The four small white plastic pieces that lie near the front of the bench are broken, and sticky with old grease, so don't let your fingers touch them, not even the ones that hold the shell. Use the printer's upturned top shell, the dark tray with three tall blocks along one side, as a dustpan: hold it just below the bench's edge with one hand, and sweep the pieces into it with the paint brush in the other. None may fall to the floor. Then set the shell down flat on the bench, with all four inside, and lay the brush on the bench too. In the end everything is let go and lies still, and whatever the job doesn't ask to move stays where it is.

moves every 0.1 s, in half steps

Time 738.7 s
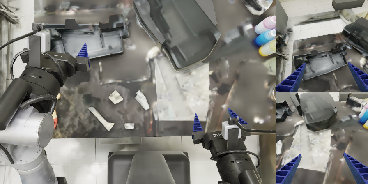C586 R559688249486558580599502516104e578623132 L453658296512558580599500485104e441653190

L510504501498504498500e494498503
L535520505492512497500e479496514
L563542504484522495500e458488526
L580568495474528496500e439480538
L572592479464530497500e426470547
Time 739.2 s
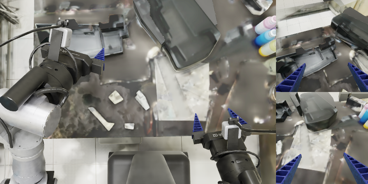C586 R559688249486558580599502516104e578623132 L467668296527569567595493469104e432649197

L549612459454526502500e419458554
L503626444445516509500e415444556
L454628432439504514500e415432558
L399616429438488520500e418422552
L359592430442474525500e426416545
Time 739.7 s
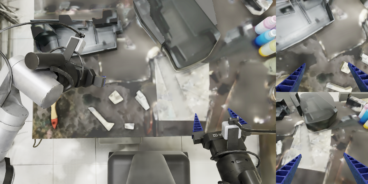C586 R559688249486558580599502516104e578623132 L458698279523595522595484473104e411634210

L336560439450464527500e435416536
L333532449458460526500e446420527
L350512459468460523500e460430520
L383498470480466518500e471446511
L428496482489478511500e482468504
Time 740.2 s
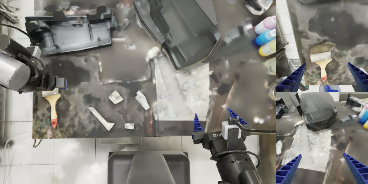C586 R559688249486558580599502516104e578623132 L422704267502600496600499508104e399616215

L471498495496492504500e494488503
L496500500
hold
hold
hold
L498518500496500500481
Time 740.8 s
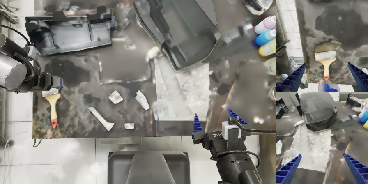C586 R559688249486558580599502516104e578623132 L420704267500600494600500510100e399616216

L498536500492500499481
L500544498490498499489
L496542498490498499500
L498534500
L500526500
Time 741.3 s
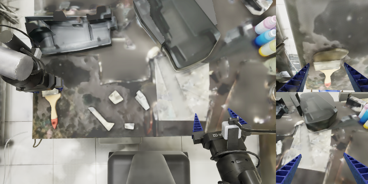C586 R559688249486558580599502516104e578623132 L420714266501599488599500510085e404620220

L500514500500500500460
L500504500500500500460
L500502500500500500460
L502502500500500500460
L502500500500500500460
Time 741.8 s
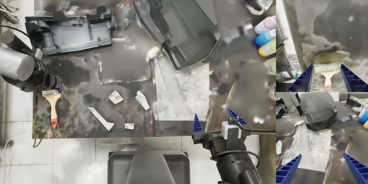C586 R559688249486558580599502516104e578623132 L420715266501599488599500510063e404621220

L502500500500500500460
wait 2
L502488500
L502476500
L496454500
L496438500
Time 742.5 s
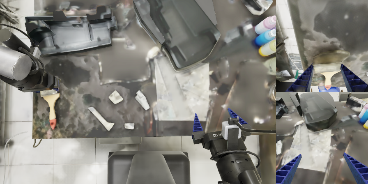C586 R559688249486558580599502516104e578623132 L420709266501599487599500510063e403619219

L498458502
L500486504
hold
hold
R478502504502484500460 L524494496502484500490
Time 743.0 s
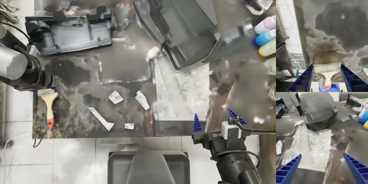C586 R559688249484558580598502518097e580623133 L421705266501599488599500513063e401617219

R455504508504468502460 L548492494504468502490
R447506511506462501460 L558492493504464502490
R447506511506464499475 L560492493504464500490
R447508511506464499488 L557492491504464500490
R445506511506462501500 L557492491504466502490
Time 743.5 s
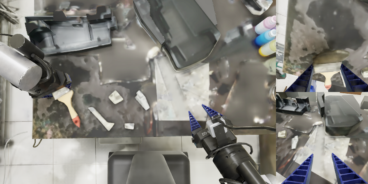C586 R545689251458554573587502549046e600624145 L435703265503600493589501546063e402620217

R447508511504462502500 L559492491506466501490
R447506511504462502500 L562492492506464499490
R447506511506462499500 L559492491504464500490
R449506511506462499500 L560492493504464500490
R449506511506462501500 L557492491504464500490
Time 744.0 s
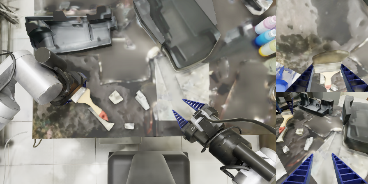C586 R531691254435550557566500575046e616623171 L450701263504600499567499575063e405625216

R449508511506462499500 L557492491504466500490
R449510509506464499500 L559492491506466501490e517512509
R449508509506464499500 L559492491506464501490e519510514
R451508511506462499500 L560490493506466499490
R453508512508462499500 L560490493504466500490
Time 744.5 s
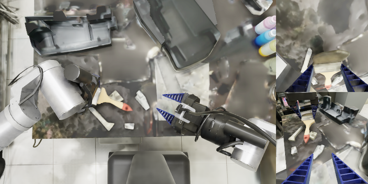C586 R517692256418546535538497593046e621617203 L465699261502600504537495593063e411629218

R459510512508464497500 L556492493504468500490
R467508507504470498500 L548492494504474500490e522504522
R472508505504476498500 L536494495502480502490e514492525
R484506503504486498500 L518496500502490502490
R488504503502490500500 L516498499502492500490
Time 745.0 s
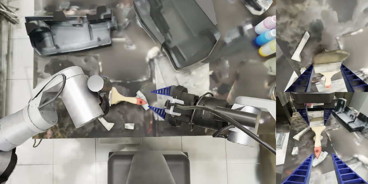C586 R510693258413546519518493598046e613609227 L474698260500600507517493598063e416631222

R484504501502488500500 L518496496502488500490
R484502503502488500500 L520496494500490500490e504488520
R488502503502490500500 L514498499500492500490e500480524
R490504503502492500500 L506498503502494502490
R490502503502494500500 L508500499502494502490
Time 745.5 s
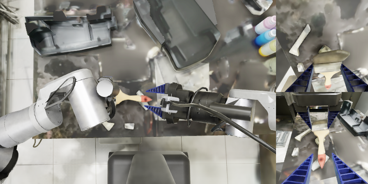C586 R506694258412545512509492599046e608607234 L478698259499600508509492599063e418630225

R492502503502494500500 L510498499502494500490
R492502501500492500500 L512496497500494500490e500484518
R492502501500494500500 L508498499500494500490e498478522
R496500502e500506498
Re503506494
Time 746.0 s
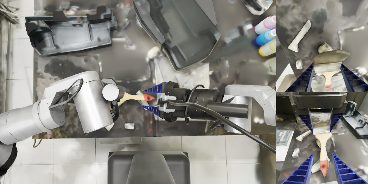C586 R504694258411545508505492600046e605606237 L480697259499600509505491600063e419628228

R502500504
hold
hold
hold
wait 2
R484510503500498500488
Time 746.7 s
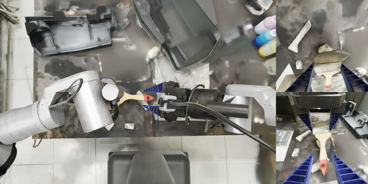C586 R504694259411545508505491600044e605607237 L480697259499600509505491600063e418628228

R470516505500496500488
R472512503500496500494
R480510502
R480510502
R480510502
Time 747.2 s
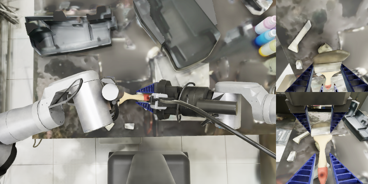C586 R498697260411546507503491600035e600610239 L480697259499600509505491600063e418628228

R484508501500498502500
R486506499
R492504497e499512494
R492504497e499512494
R490504501
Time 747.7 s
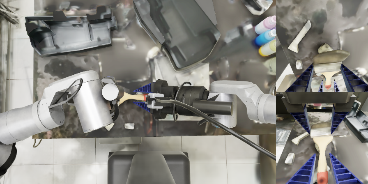C586 R496699260411545506502491600035e599612239 L480697259499600509505491600063e418628228

R488504501
R488504499
R492504499
R496500498498500500466
R498500498500500500466
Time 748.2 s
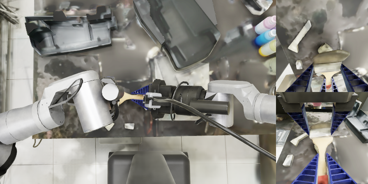C586 R495699260411545506503491600019e597613239 L480697259499600509505491600063e418628228

R496500498500498500480
R498500498500498500484
R498500498500500500485e504504496
R498498498500500500485e503506494
hold
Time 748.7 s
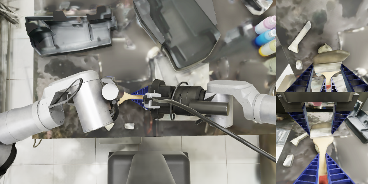C586 R494699260411545506502491600017e598614239 L480697259499600509504491600063e418628228

hold
hold
hold
hold
hold
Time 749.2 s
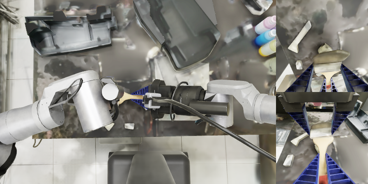C586 R494699260411545506502491600017e598614239 L480697259499600509505491600063e418628228

hold
hold
L502500500500500500522
L502500500500500500522
L502500500500500500518
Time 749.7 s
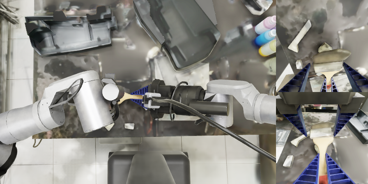C586 R494699260411545506502491600017e598614239 L480697259499600509505491600082e419628228

hold
hold
hold
hold
L498470500500498500520
L498440500502496500521
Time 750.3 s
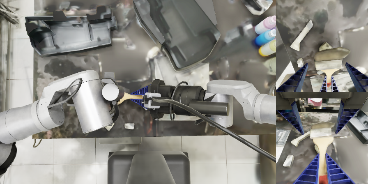C586 R494699260411545506502491600017e598614239 L480693259499600508503492600097e418627228

L501450506504498500511
R512498499495504492490 L498474520504488496500e486466517
R524492496493510487490 L491486535503474492500e479464514
R526486496493512485490 L485494552507468493500
R522484494491510485490 L487502553507466491500
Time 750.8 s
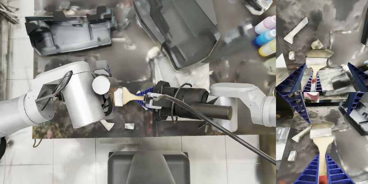C586 R499699259416553509508495600017e601610238 L479688265502599512487488598103e416621231

R522482494491510485490 L485504556505464489500
R524484496493510485490 L483506554505462489500
R524484494493510487490 L485506556507462491500
R524482496493512487490 L487506553507464491500e500500498
R524484496491512485490 L489504553507464489500e502502500
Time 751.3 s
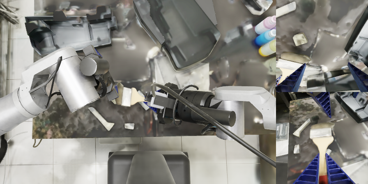C586 R506696257426567512519503598017e606603237 L476689281506598521451485586103e415623230

R522482496491510485490e505468506 L485504556507464491500
R524484496493510485490 L487504553505464489500
R526486494493510485490 L489506553505464489500
R524484496493510485490 L485506556507462489500
R524484498493510485490 L489506553507464489500
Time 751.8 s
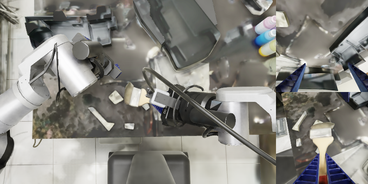C586 R513693256438578513530507595017e607596239 L473690296506595529424486564103e418625230

R524484496493510485490 L487506551505464489500
R526484496493510485490 L487506553505464489500
R526484496493510485490 L487504555507464491500
R526486498493512485490 L489502555507464491500
R526486496493512485490 L489504555507464489500
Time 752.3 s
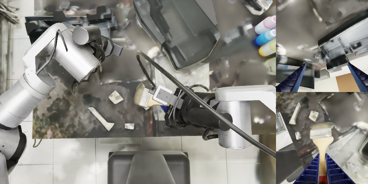C586 R521690254452587512541510591017e606590240 L470691310504593537407490534103e424627232

R524484496493510485490 L487504555507464489500
R522484498493508487490 L486504549505466489500
R518486500495508488490e498492502 L490502543505472491500
R516490501495506490490e500498500 L491502535503478494500
R508494497497504494490 L496502518502488498500
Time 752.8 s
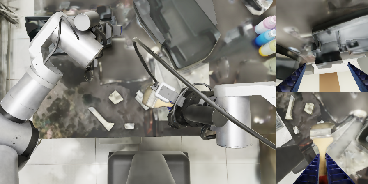C586 R526688253462592510549511587017e605587241 L468691320501591542401496510103e430628234

R508494501499504494490 L495500516502490498500
R506492499498502496490 L495502516502488496500
R504494500498502496490 L495500516502488496500
R506496501 L495500514502490498500
R504494500498502496490 L497500514502492498500
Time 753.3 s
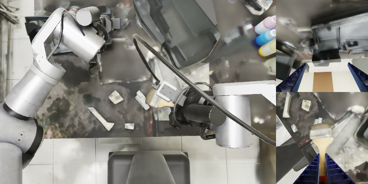C586 R528687253466594509552510585017e605586242 L467692324499590543400499500103e433628236

R504494500 L497500512502494498500
R502494504500502496490 L497500510502494498500
R504496502 L497500510502492498500e514506501
R500496502 L499500508502494498500
L498504502
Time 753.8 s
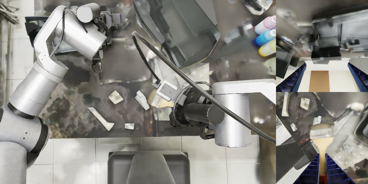C586 R529686252468594508553510584017e604586242 L467691327498590544400500495103e435628236

L496504500
hold
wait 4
L499522510
L498542520
L496550522
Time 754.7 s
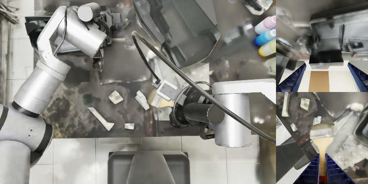C586 R529686253468595509553510584017e604585242 L467697329499590544400501495103e438629237

L496546522
L497530514
L497518508
L499516508
L500510504500502500460
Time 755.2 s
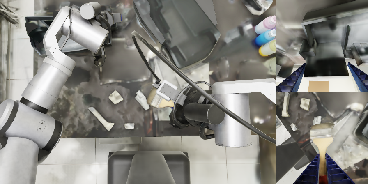C586 R529686253468595509553510584017e604585242 L466704333498590544400500495096e443628239

L502504502498502500460
L500500502500500500460
L500500500500500500460
L500500500500500500460
L500500500500500500460
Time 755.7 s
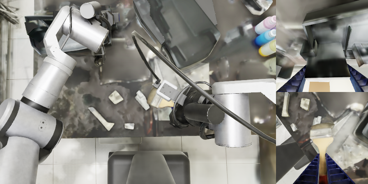C586 R529686253468595509553510584017e604585242 L466704333498590544400500496087e443627239

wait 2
L500490500
L500480500
L498462502
L498452502
L499466506
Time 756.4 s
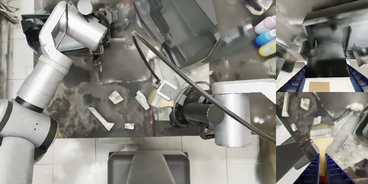C586 R529686253468595509553510584017e604585242 L466698332498590543400500496087e441626239

L500486504
L500494502
L498496504
L496496504
L498496504
L498496504
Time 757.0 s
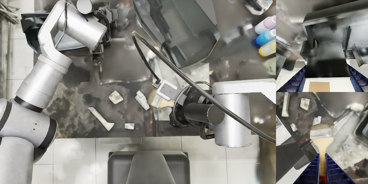C586 R529686253468595509553510584017e604585242 L466697333499590544400501496087e440627239

hold
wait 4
L508500477500516500490
L516500454500532500490
L516506438498536500490
L518504438500536500490
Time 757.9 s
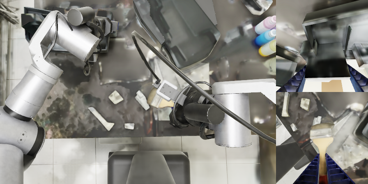C586 R529686253468595509553510584017e604585242 L468696324507590544401500517087e431629234

L514502438500538500490
L512502439498538500490
L509500439500536498490
L509502439500536498490
L502504438500536500490
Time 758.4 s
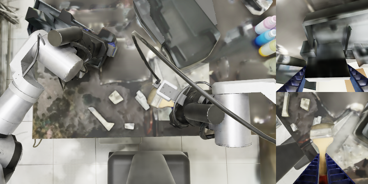C586 R529686253468595509553510584017e604585242 L470697309522590538413500550087e418630225

L501500440500538500490
L497502440498538500490
L495502442498536498490
L491502443500536498490e467492469
L487502443500536500490e469492469
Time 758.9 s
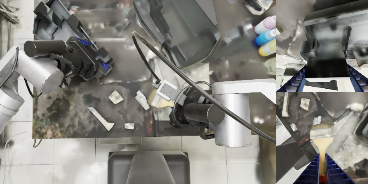C586 R529686253468595509553510584017e604585242 L468697294533590528436499577087e408626218

L485500445498534498490
L483500445498534498490
L479502448500534500490
L479502450500536500490
L476500452498536500490
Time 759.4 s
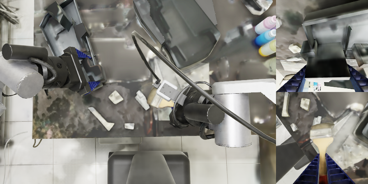C586 R529686253468595509553510584017e604585242 L463697281541590515466499594087e401622213

L472500454498534500490
L468502459498534500490
L468502459498534498490
L467502463498534498490
L465502465498534500490
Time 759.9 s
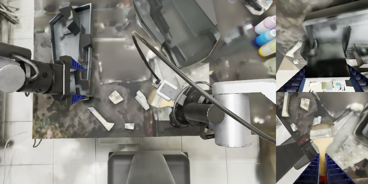C586 R529686253468595509553510584017e604585242 L456697271544590502496500600087e398619212

L465500469498534500490
L467500471500534500490
L465500473500536500490
L464500475498536500490
L464500479498534500490
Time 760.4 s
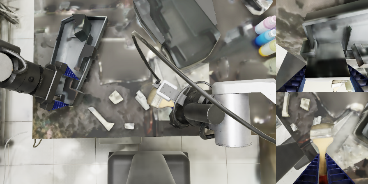C586 R529686253468595509553510584017e604585242 L445697264541590486533500594087e398616215

L466500481498534498490
L466500483498534498490
L469500487498534498490
L469500489498536500490
L469500493498536500490
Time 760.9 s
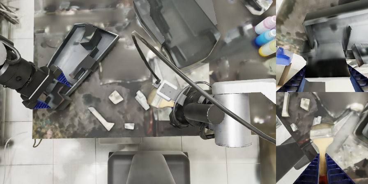C586 R529686253468595509553510584017e604585242 L435697260534590473563500578087e401615221

L469500495498536500490
L470500497498534500490
L472500501498534498490
L474500502498536498490
L474510504498536500490e528488538
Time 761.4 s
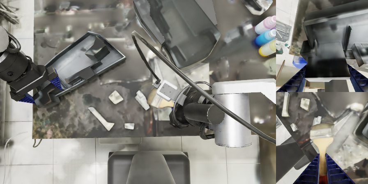C586 R529686253468595509553510584017e604585242 L426697260522590463586500552087e407614229

L476520506498534500490e534492539
L475526508498534500490
L479526510498536500490
L490520503498520500490
L500514498
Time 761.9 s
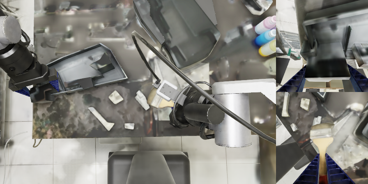C586 R529686253468595509553510584017e604585242 L420703263512590458596500528087e417614237

L502512496
L506510497
L504504498500500500518
L504502498500500500518
L504502496498500498515
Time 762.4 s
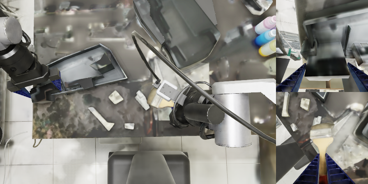C586 R529686253468595509553510584017e604585242 L420704263511590458596501528101e417614237

L504502496
L506502497
L502502498
L502500498e496494500
L502500496514498505500e434484460
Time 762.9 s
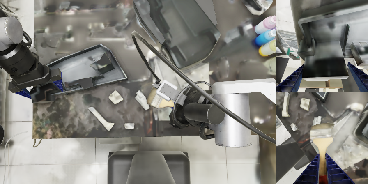C586 R529686253468595509553510584017e604585242 L421704263512590459596500529103e416614236

L495502494529498511500
L504502482535502509500e394468411
L514500479537506507500
L512500479535506507500
L512502479533504507500
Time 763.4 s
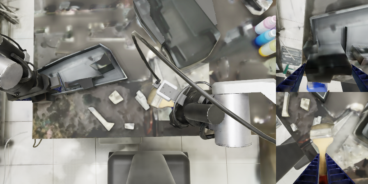C586 R529686253468595509553510584017e604585242 L420704262502600492595501530103e395605218

L510504481533502507500
L508504481533502509500
L502504480529502507500
L498506478525504506500
L494508480516502505500
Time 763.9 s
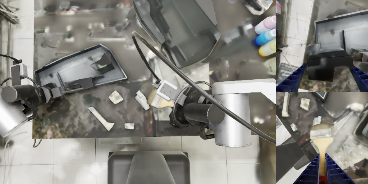C586 R529686253468595509553510584017e604585242 L419703261493598521596500529103e388599206

L496508480510500503476
L491506487512500503476
L491508487512500503486
L491508487508500503500
L497506488
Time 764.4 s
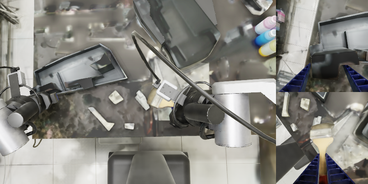C586 R529686253468595509553510584017e604585242 L417704260490594533596500528079e387598201

L499506490
L499506492
L499506492
L499506492
L499506492
L499504492
L500502496
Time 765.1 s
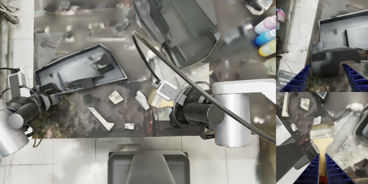C586 R529686253468595509553510584017e604585242 L418705259490594533596500529079e387598201

hold
hold
hold
hold
L496498502500500500489
L493498507500502500489
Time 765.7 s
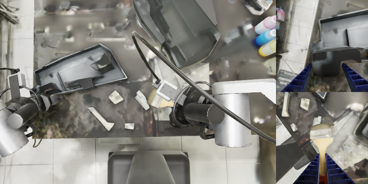C586 R529686253468595509553510584017e604585242 L417705259491594532596500528072e387598201

L495498507502502500460
L498498504502500500460
L500500500500500500460
L500500498500500500460
L500500498500500500460
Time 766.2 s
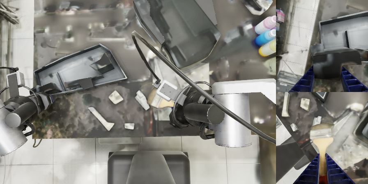C586 R529686253468595509553510584017e604585242 L417704260491594533596500528052e386597201

L500500500500500500460
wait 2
L500490500
L500480500
L502466502
L505456506
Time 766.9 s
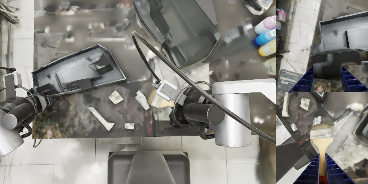C586 R529686253468595509553510584017e604585242 L416700258490594532596500528052e386594200

L503470508
L503488508
L504498504
L504498504
L504498504
L502498504
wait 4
L495500472
L491500445
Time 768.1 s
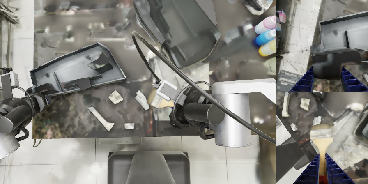C586 R529686253468595509553510584017e604585242 L416697257491594534596499528052e385590199

L485504425
L487504425
L487502427
L485502425
L487504425
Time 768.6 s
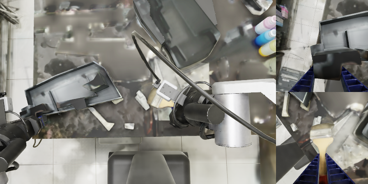C586 R529686253468595509553510584017e604585242 L413697242491593534596499528052e384581193

L487504423
L487504425
L485502423
L485502423
L487504423
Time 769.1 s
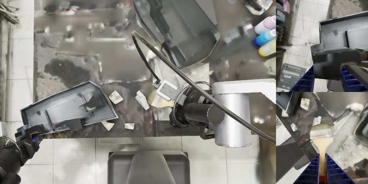C586 R529686253468595509553510584017e604585242 L410697223491593534596499528052e385573190

L487504423
L485502423496498502490
L483502423
L483502423
L481502423
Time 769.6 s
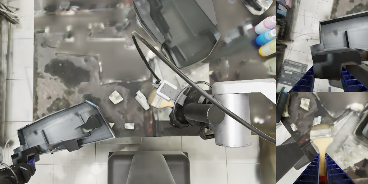C586 R529686253468595509553510584017e604586242 L407698206491594534596499528052e385571188

L479500424
R490502501498512498490 L479500424
R480502502496524496490 L479502424
R472502505496526496490 L481502423
R474502504496526496490 L483502423
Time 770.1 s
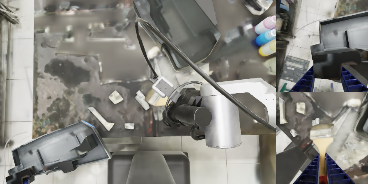C586 R525686253473596510567511574017e600588245 L404698188491594534596499528052e385572184

R474502504496526496490 L483502423
R472502505494526497490 L481500425
R472502507494526497490 L481506427
R474502506495528494490 L482514429
R474502504495528494490 L487534445
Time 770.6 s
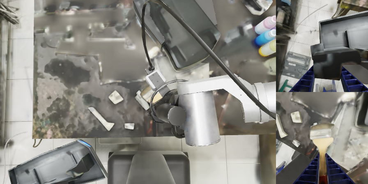C586 R519687254480597511584511553017e591592250 L401700172491594533596499529052e384577178

R472500505496526496490e467524511 L488548461
R472500507496526496490e469524509 L494560480
R472504503494528497490 L493564493
R474504502496528496490 L496564502500498500490
R474502502496528496490 L498562502
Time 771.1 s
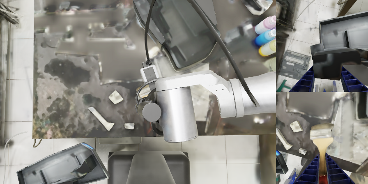C586 R513688255486598512595510530017e582596252 L400716168491594532595499530052e385589171

R474502504496526496490 L513546513
R472502507496526496490 L526530520500498502490
R474502504494528497490 L543512532
R474500504494528497490 L554502537
R474500504496528496490 L558498539
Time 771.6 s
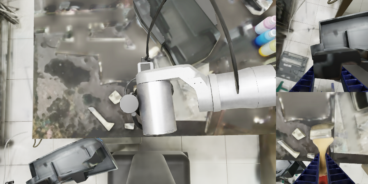C586 R506688255493599509600507504017e573599254 L409721175489594532595501530052e386597170

R472502505496528496490 L560500537502502498490
R472502505495526494490 L560500537502510498490
R474502504495526494490e464520497 L559498535500514500490
R474500504496526496490e470520497 L561498533500514500490
R478504502494526499490 L563500532500516498490
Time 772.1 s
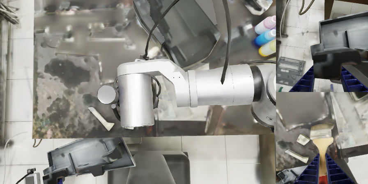C586 R500689256498600506598503480017e564602254 L425721185493594534598500519052e388604171

R480502502496520498490 L559500531500516500490
R484502499496518496490 L559498533500516500490
R486502499496514498490 L563498528500514498490
R490500503498510498490 L563500528500514498490e516538497
R494500501 L564500522500512500490
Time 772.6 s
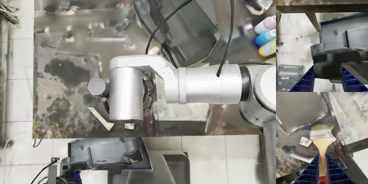C586 R497689257501600503595500467017e560603253 L440721193498594534600500505052e391613172

R496500498 L564498524500510500490
L539498511
L533498511500504498490
L537500509500506500490
L545500512
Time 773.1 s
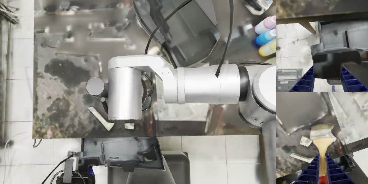C586 R497689257501600503594500467017e559603253 L451721197500594535600500499052e395621172

L522500502
L518500502498504500490
L520500502
L524500504
L516500501500502500490
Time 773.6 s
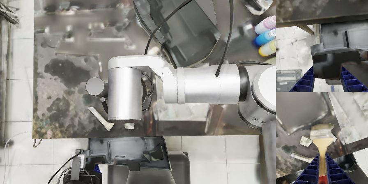C586 R497689257501600503594500467017e559603253 L456721199501594534600500497052e398625173

L512500501
L510500499
L512500499500502500490
L510502499
L510502501498502500490
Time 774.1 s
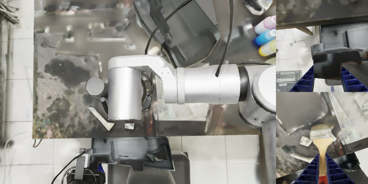C586 R497689257501600503594500467017e559603253 L459721200502594535600500496052e399627173

L506502499
hold
hold
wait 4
R500518500
R500538500502500502490
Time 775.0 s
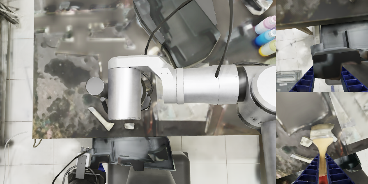C586 R496691257501600504594501467017e559604253 L460721200502594534600500495052e400628173

R504538498
R504526498
R499512492498498500490
R498504482
R493500468496494500490
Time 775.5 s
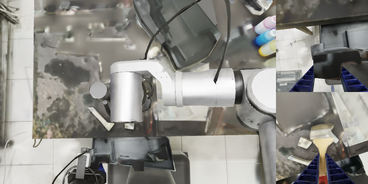C586 R496695255500600503595501468017e559607252 L460721200502594534600500495052e400628173

R490500457494492503490
R489498443490490503490
R488498435490490503490
R486498433490488503490
R488498433490488501490
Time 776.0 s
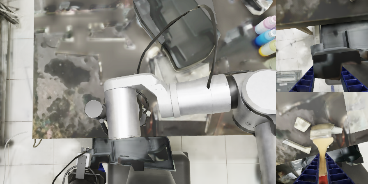C586 R492694241498600496597501475017e557609251 L460721200502594534600500495052e400628173

R488498433490490501490
R488498433488490503490e491524489
R490498433488488501490e491524489
R488496433490488503490
R490494433490490503490
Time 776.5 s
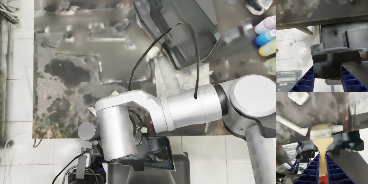C586 R489693224497599486599501484017e554613249 L460721200502594534600500495052e400628173

R492496432490490501490
R494498438490490501490
R497500446490492501490
R501494466494496501490
R500488482
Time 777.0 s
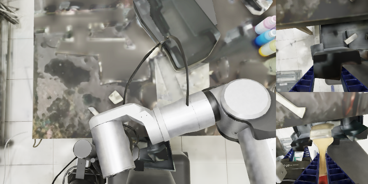C586 R488692212497598480599501490017e552614248 L460721200502594534600500495052e400628173

R500470500502496500490
R499454512
R497468530504488504490
R498492546506482503490
R497504556508480501490
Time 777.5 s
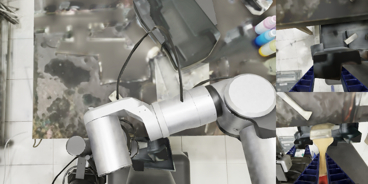C586 R487686218498598483600502501017e551610250 L460721200502594534600500495052e400628173

R495504561510478503490
R495504557510478503490
R496504549508482501490
R498504540506486501490
R498502520502492502490
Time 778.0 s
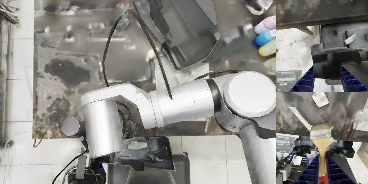C586 R486686230498599489598504518017e549607251 L460721200502594534600500495052e400628173

R499502516502494502490
R500502520504492502490
R500504522504494502490e496482504
R500504518502494500490e496482504
R502502518
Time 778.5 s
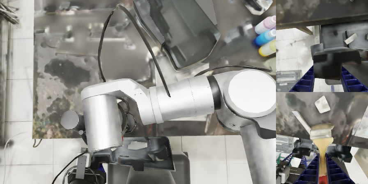C586 R486687234498600491597504523017e549605251 L460721200502594534600500495052e400628173

R499502512502496500490
R501502510502494502490
R501502512502494502490
R501502512
R501502508
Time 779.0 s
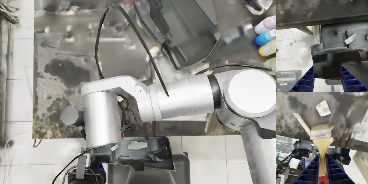C586 R486687236498600492596505526017e549604252 L460721200502594534600500495052e400628173

R500502504
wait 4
R499502528506488501490
R495504555510478503490
R494506565510478503490
R492506565508478501490
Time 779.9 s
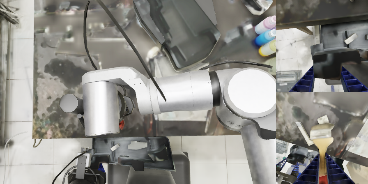C586 R485688247496600498591504542017e548603252 L460721200502594534600500495052e400628173

R491508559508478501490
R493508553508480503490
R499524530504488502490
R501536508
R503534492
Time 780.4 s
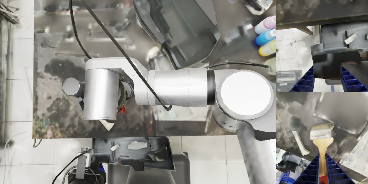C586 R484693256495600502585503552017e546603251 L460721200502594534600500495052e400628173

R503524490
R505512486
R508504481
R513500471496500498490
R521498462494500497490
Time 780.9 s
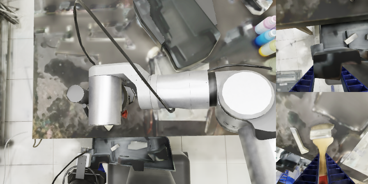C586 R486695252496600501585503552017e548605251 L460721200502594534600500495052e400628173

R528498449491502495490
R531498445491502495490
R533498441491500495490
R533496441491502495490
R533496441492502497490
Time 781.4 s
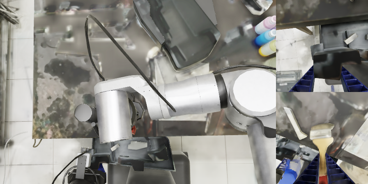C586 R493694241500600495587503550017e552605252 L460721200502594534600500495052e400628173

R533498443492502497490
R535498441491500495490
R533496441489500495490
R533496441489502495490
R533498443491502495490
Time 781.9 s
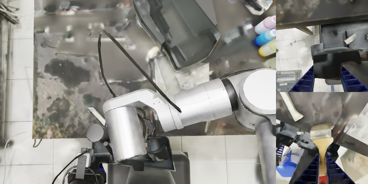C586 R502693226503599487588503548017e558607252 L460721200502594534600500495052e400628173

R531498441491502495490
R529496441491502495490e515524493
R527496445492500497490e515524491
R520496450492502499490
R513492471
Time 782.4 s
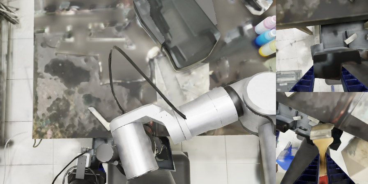C586 R508692213506598481589504546017e561610251 L460721200502594534600500495052e400628173

R509486485
R498468500500498500490
R489452509502496502490
R470472523507492507490
R457496532511488511490
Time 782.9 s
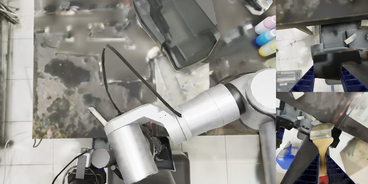C586 R505686215504599484587504550017e559607252 L460721200502594534600500495052e400628173

R453506534511488513490
R459506530509490511490
R466506523507492507490
R479502510504496504490
R483502510504496504490
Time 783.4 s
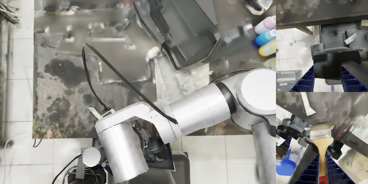C586 R497687222498600491582507557017e555607252 L460721200502594534600500495052e400628173

R483504512505496506490
R483504510504496504490
R487502507502496504490
R488502505
R491502507502498502490
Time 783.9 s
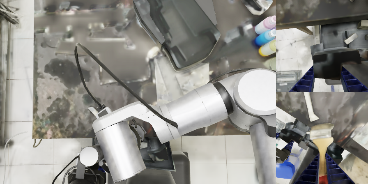C586 R493688224495600494580508559017e554606252 L460721200502594534600500495052e400628173

R490502505
R490502503502496502490
R490502505
R494500503
hold
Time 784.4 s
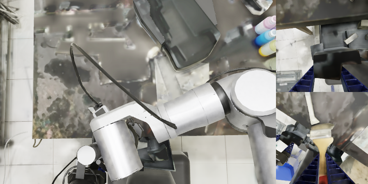C586 R492689226494600495579507561017e553606252 L460721200502594534600500495052e400628173

hold
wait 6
R479504516507494505490
R463508530511486511490
R457510536513486511490
R459512538513486509490
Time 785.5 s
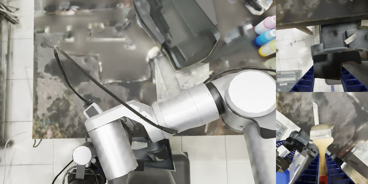C586 R484690231487599502573508568017e550606251 L460721200502594534600500495052e400628173

R459512538511486509490
R461512538511486509490
R459510538513486511490
R459510538513486511490
R465514533511488507490
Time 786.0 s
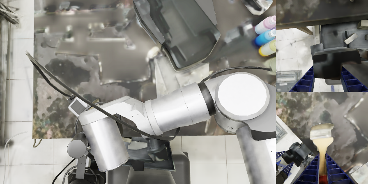C586 R472692241477597510562507578017e547606250 L460721200502594534600500495052e400628173

R469516531511490507490
R484526518506494503490
R500538504
R508536495
R510526495
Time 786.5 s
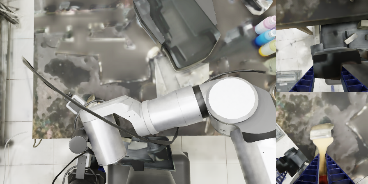C586 R470698244474596512558505581017e545609249 L460721200502594534600500495052e400628173

R509510489
R513502485496502496490
R520496474491504493490
R525492468491508491490
R528488457487510489490
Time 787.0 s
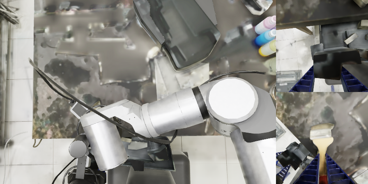C586 R474698237480598507562507578017e545609249 L460721200502594534600500495052e400628173

R530486449485510485490
R530486449485510485490
R527486447483510488490e500512496
R530486449483510488490e504514496
R527488445483510488490
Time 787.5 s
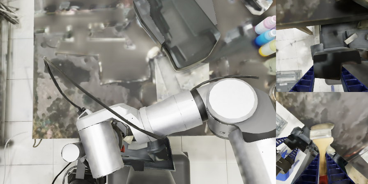C586 R482695224492600493570510570017e545611248 L460721200502594534600500495052e400628173

R527490447483510489490
R530490449481512490490
R530492457483512489490
R525494464485510491490
R516490476491504495490
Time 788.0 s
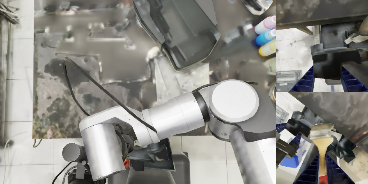C586 R488692213500598480577513562017e546612248 L460721200502594534600500495052e400628173

R509486491
R508464501
R509446509504502502490
R526442524512500505490
R547446530517498507490
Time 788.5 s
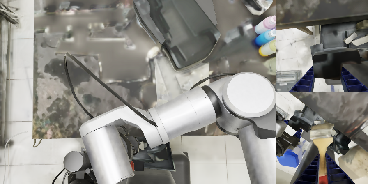C586 R491683214499598482578512562017e549608250 L460721200502594534600500495052e400628173

R560444537521496508490
R566440538523496510490
R540464522513498507490
R511488505
Re500490502
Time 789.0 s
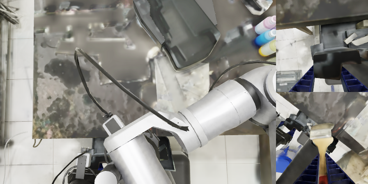C586 R501672220493600495576509565017e562600254 L460721200502594534600500495052e400628173

hold
R504502502
R504502500
R504502500
hold
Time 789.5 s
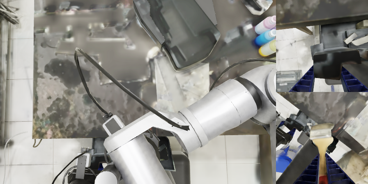C586 R502672220493600495576509565017e563599254 L460721200502594534600500495052e399627173

hold
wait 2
R518508518505498506490 L473500490502496500490
R535516537507496509490 L446500481502492500490
R548520538505496510490 L429500474500492502490
R546520538505496510490 L434500478502492502490
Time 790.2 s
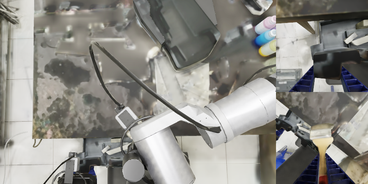C586 R509675228487599499574510567017e575599253 L450721196501593536600499501052e395620172

R544520538507496509490 L434500476502490502490
R544520538507496509490 L431502474500490502490
R545520536505496510490 L433502472500488502490
R546520538505498512490 L433500472502488502490
R544520538505498512490e578504457 L435500468500486502490
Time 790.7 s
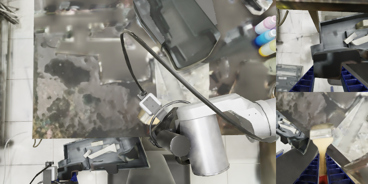C586 R520680239477597505570513570017e596598245 L434721189497593537599499512052e390609169

R546520538505498510490e570502455 L435500466498484502490
R542518540507498509490 L437500466500484502490
R544520544507498509490 L435500466500484502490
R544522540507498511490 L434500464498486502490
R548524540509500511490 L435500466498486502490
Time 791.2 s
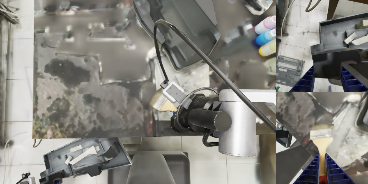C586 R531685250466594511566515574017e612596233 L419721181491593535596499528052e388601168

R549528534513502513490 L436500464500490502490
R551532530518502516490 L436500464500494502490
R550538516522504518490 L436500458
R549542510526506520490 L436498460500502504490
R544544494526506520490 L444490463498504504490
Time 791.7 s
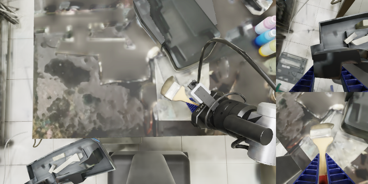C586 R542693257451582531565510575017e624596215 L405721172489593536595499531052e387595167

R541544492526508518490 L451480468
R535540491526508518490 L468456481500504502490
R535538493524508518490 L483436489
R526528494515506513490 L496448496
R528530495515506509490 L500448504
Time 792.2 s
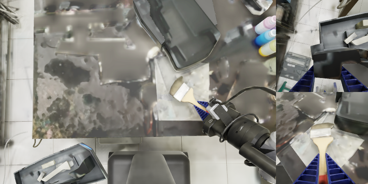C586 R549701255442565549567503574017e628607193 L400710168489593535596500529052e385586170

R524530500521506514490 L501434508
R528534495515508511490 L501442508
R524546500508508503490 L508460523498504500490
R512556505506504503490 L512468543500506500490
R508546501 L514480561502506500490
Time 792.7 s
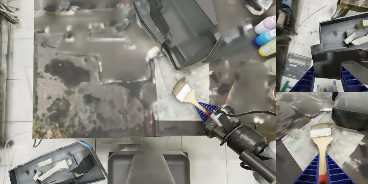C586 R553712254439555558569501572017e621620177 L401698174490593535596500527052e384576178

R508528503 L516492569502508500490
R502510504500500500529 L517498573502510500490
R500502504500500500529 L517498573502508500490
R500500502500500500523 L517498573502508500490
R502500500500500498505 L519498573502508500490
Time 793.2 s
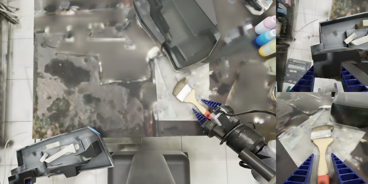C586 R553714255439555558569501572045e620622177 L405698189493593535598500520052e385573183

R515474493 L516496569502508500490
R525448486 L516496565502508500490
R525456486 L510498547502506500490
R521460486 L513498551502506500490
R523454486 L514498561502508500490
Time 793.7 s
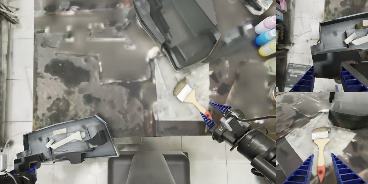C586 R559704251440555558569500572045e624613174 L409698204495593535599500513052e385572187

R519460488 L517496575504510500490
R513472491 L517496573502510500490
R508488495 L519496575502508500490
R502496500 L519496575502508500490
L521496572502508498490
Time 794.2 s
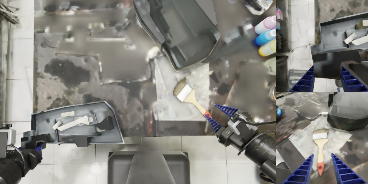C586 R561699250440555558569500572045e626607172 L414698221498594535600500505052e385573189

L516498567504508500490
L508498547504506500490
L505502538
L505506534500502502490
L505506534502504502490
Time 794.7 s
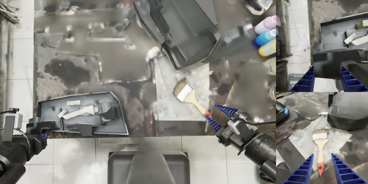C586 R561699250440555558569500572045e626607172 L417699231500593536600500501052e384578190

L500502520
L497508510
L498514504
L498514502
L496510502
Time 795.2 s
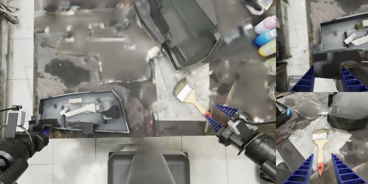C586 R561699250440555558570500572045e626607172 L417702233500593536600500500052e384581190

L496510504
L498510504
L498510504
L496508504
L494504503
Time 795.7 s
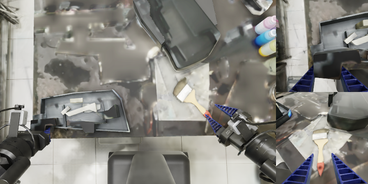C586 R561699250440555558569500572045e626607172 L417704233500593537600499500052e384584190

L494500501
L494500501
L494500501
L494500501
L496500500
L496500500
L496500500
L496500500
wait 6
L500500500500500500532
L500500500500500500532
L504500500500500498526
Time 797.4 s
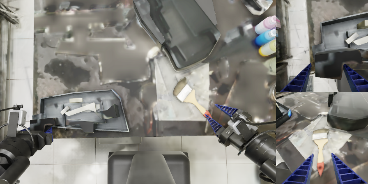C586 R561699250440555558569500572045e626607172 L416704233499593537600501500079e384583190

L506500499500500498507
L504500500
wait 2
L503470490
L502442478
L503432472
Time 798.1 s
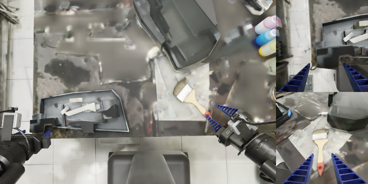C586 R561699250440555558569500572045e626607172 L416696231499593537600500501082e384576191

L505432467
L504460480
L503490490
L504500498
hold
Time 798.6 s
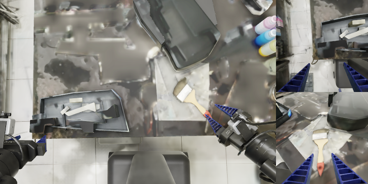C586 R561699250440555558569500572045e626607172 L416689228499593537600500501082e387565192

hold
hold
hold
hold
hold
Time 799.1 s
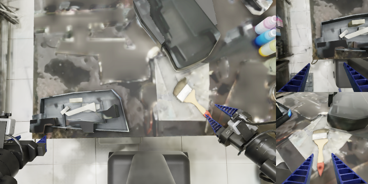C586 R561699250440555558569500572045e626607172 L417689228500593537600500501082e387565192

hold
hold
hold
hold
hold
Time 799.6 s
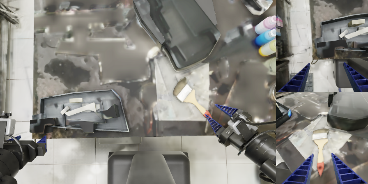C586 R561699250440555558569500572045e626607172 L417689228500593537600500501082e387565192

hold
hold
hold
hold
hold
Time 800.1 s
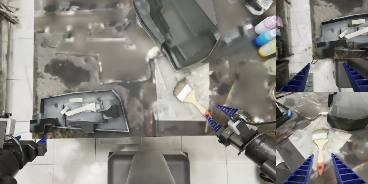C586 R561699250440555558569500572045e626607172 L417689228500593537600500501082e387565192

done
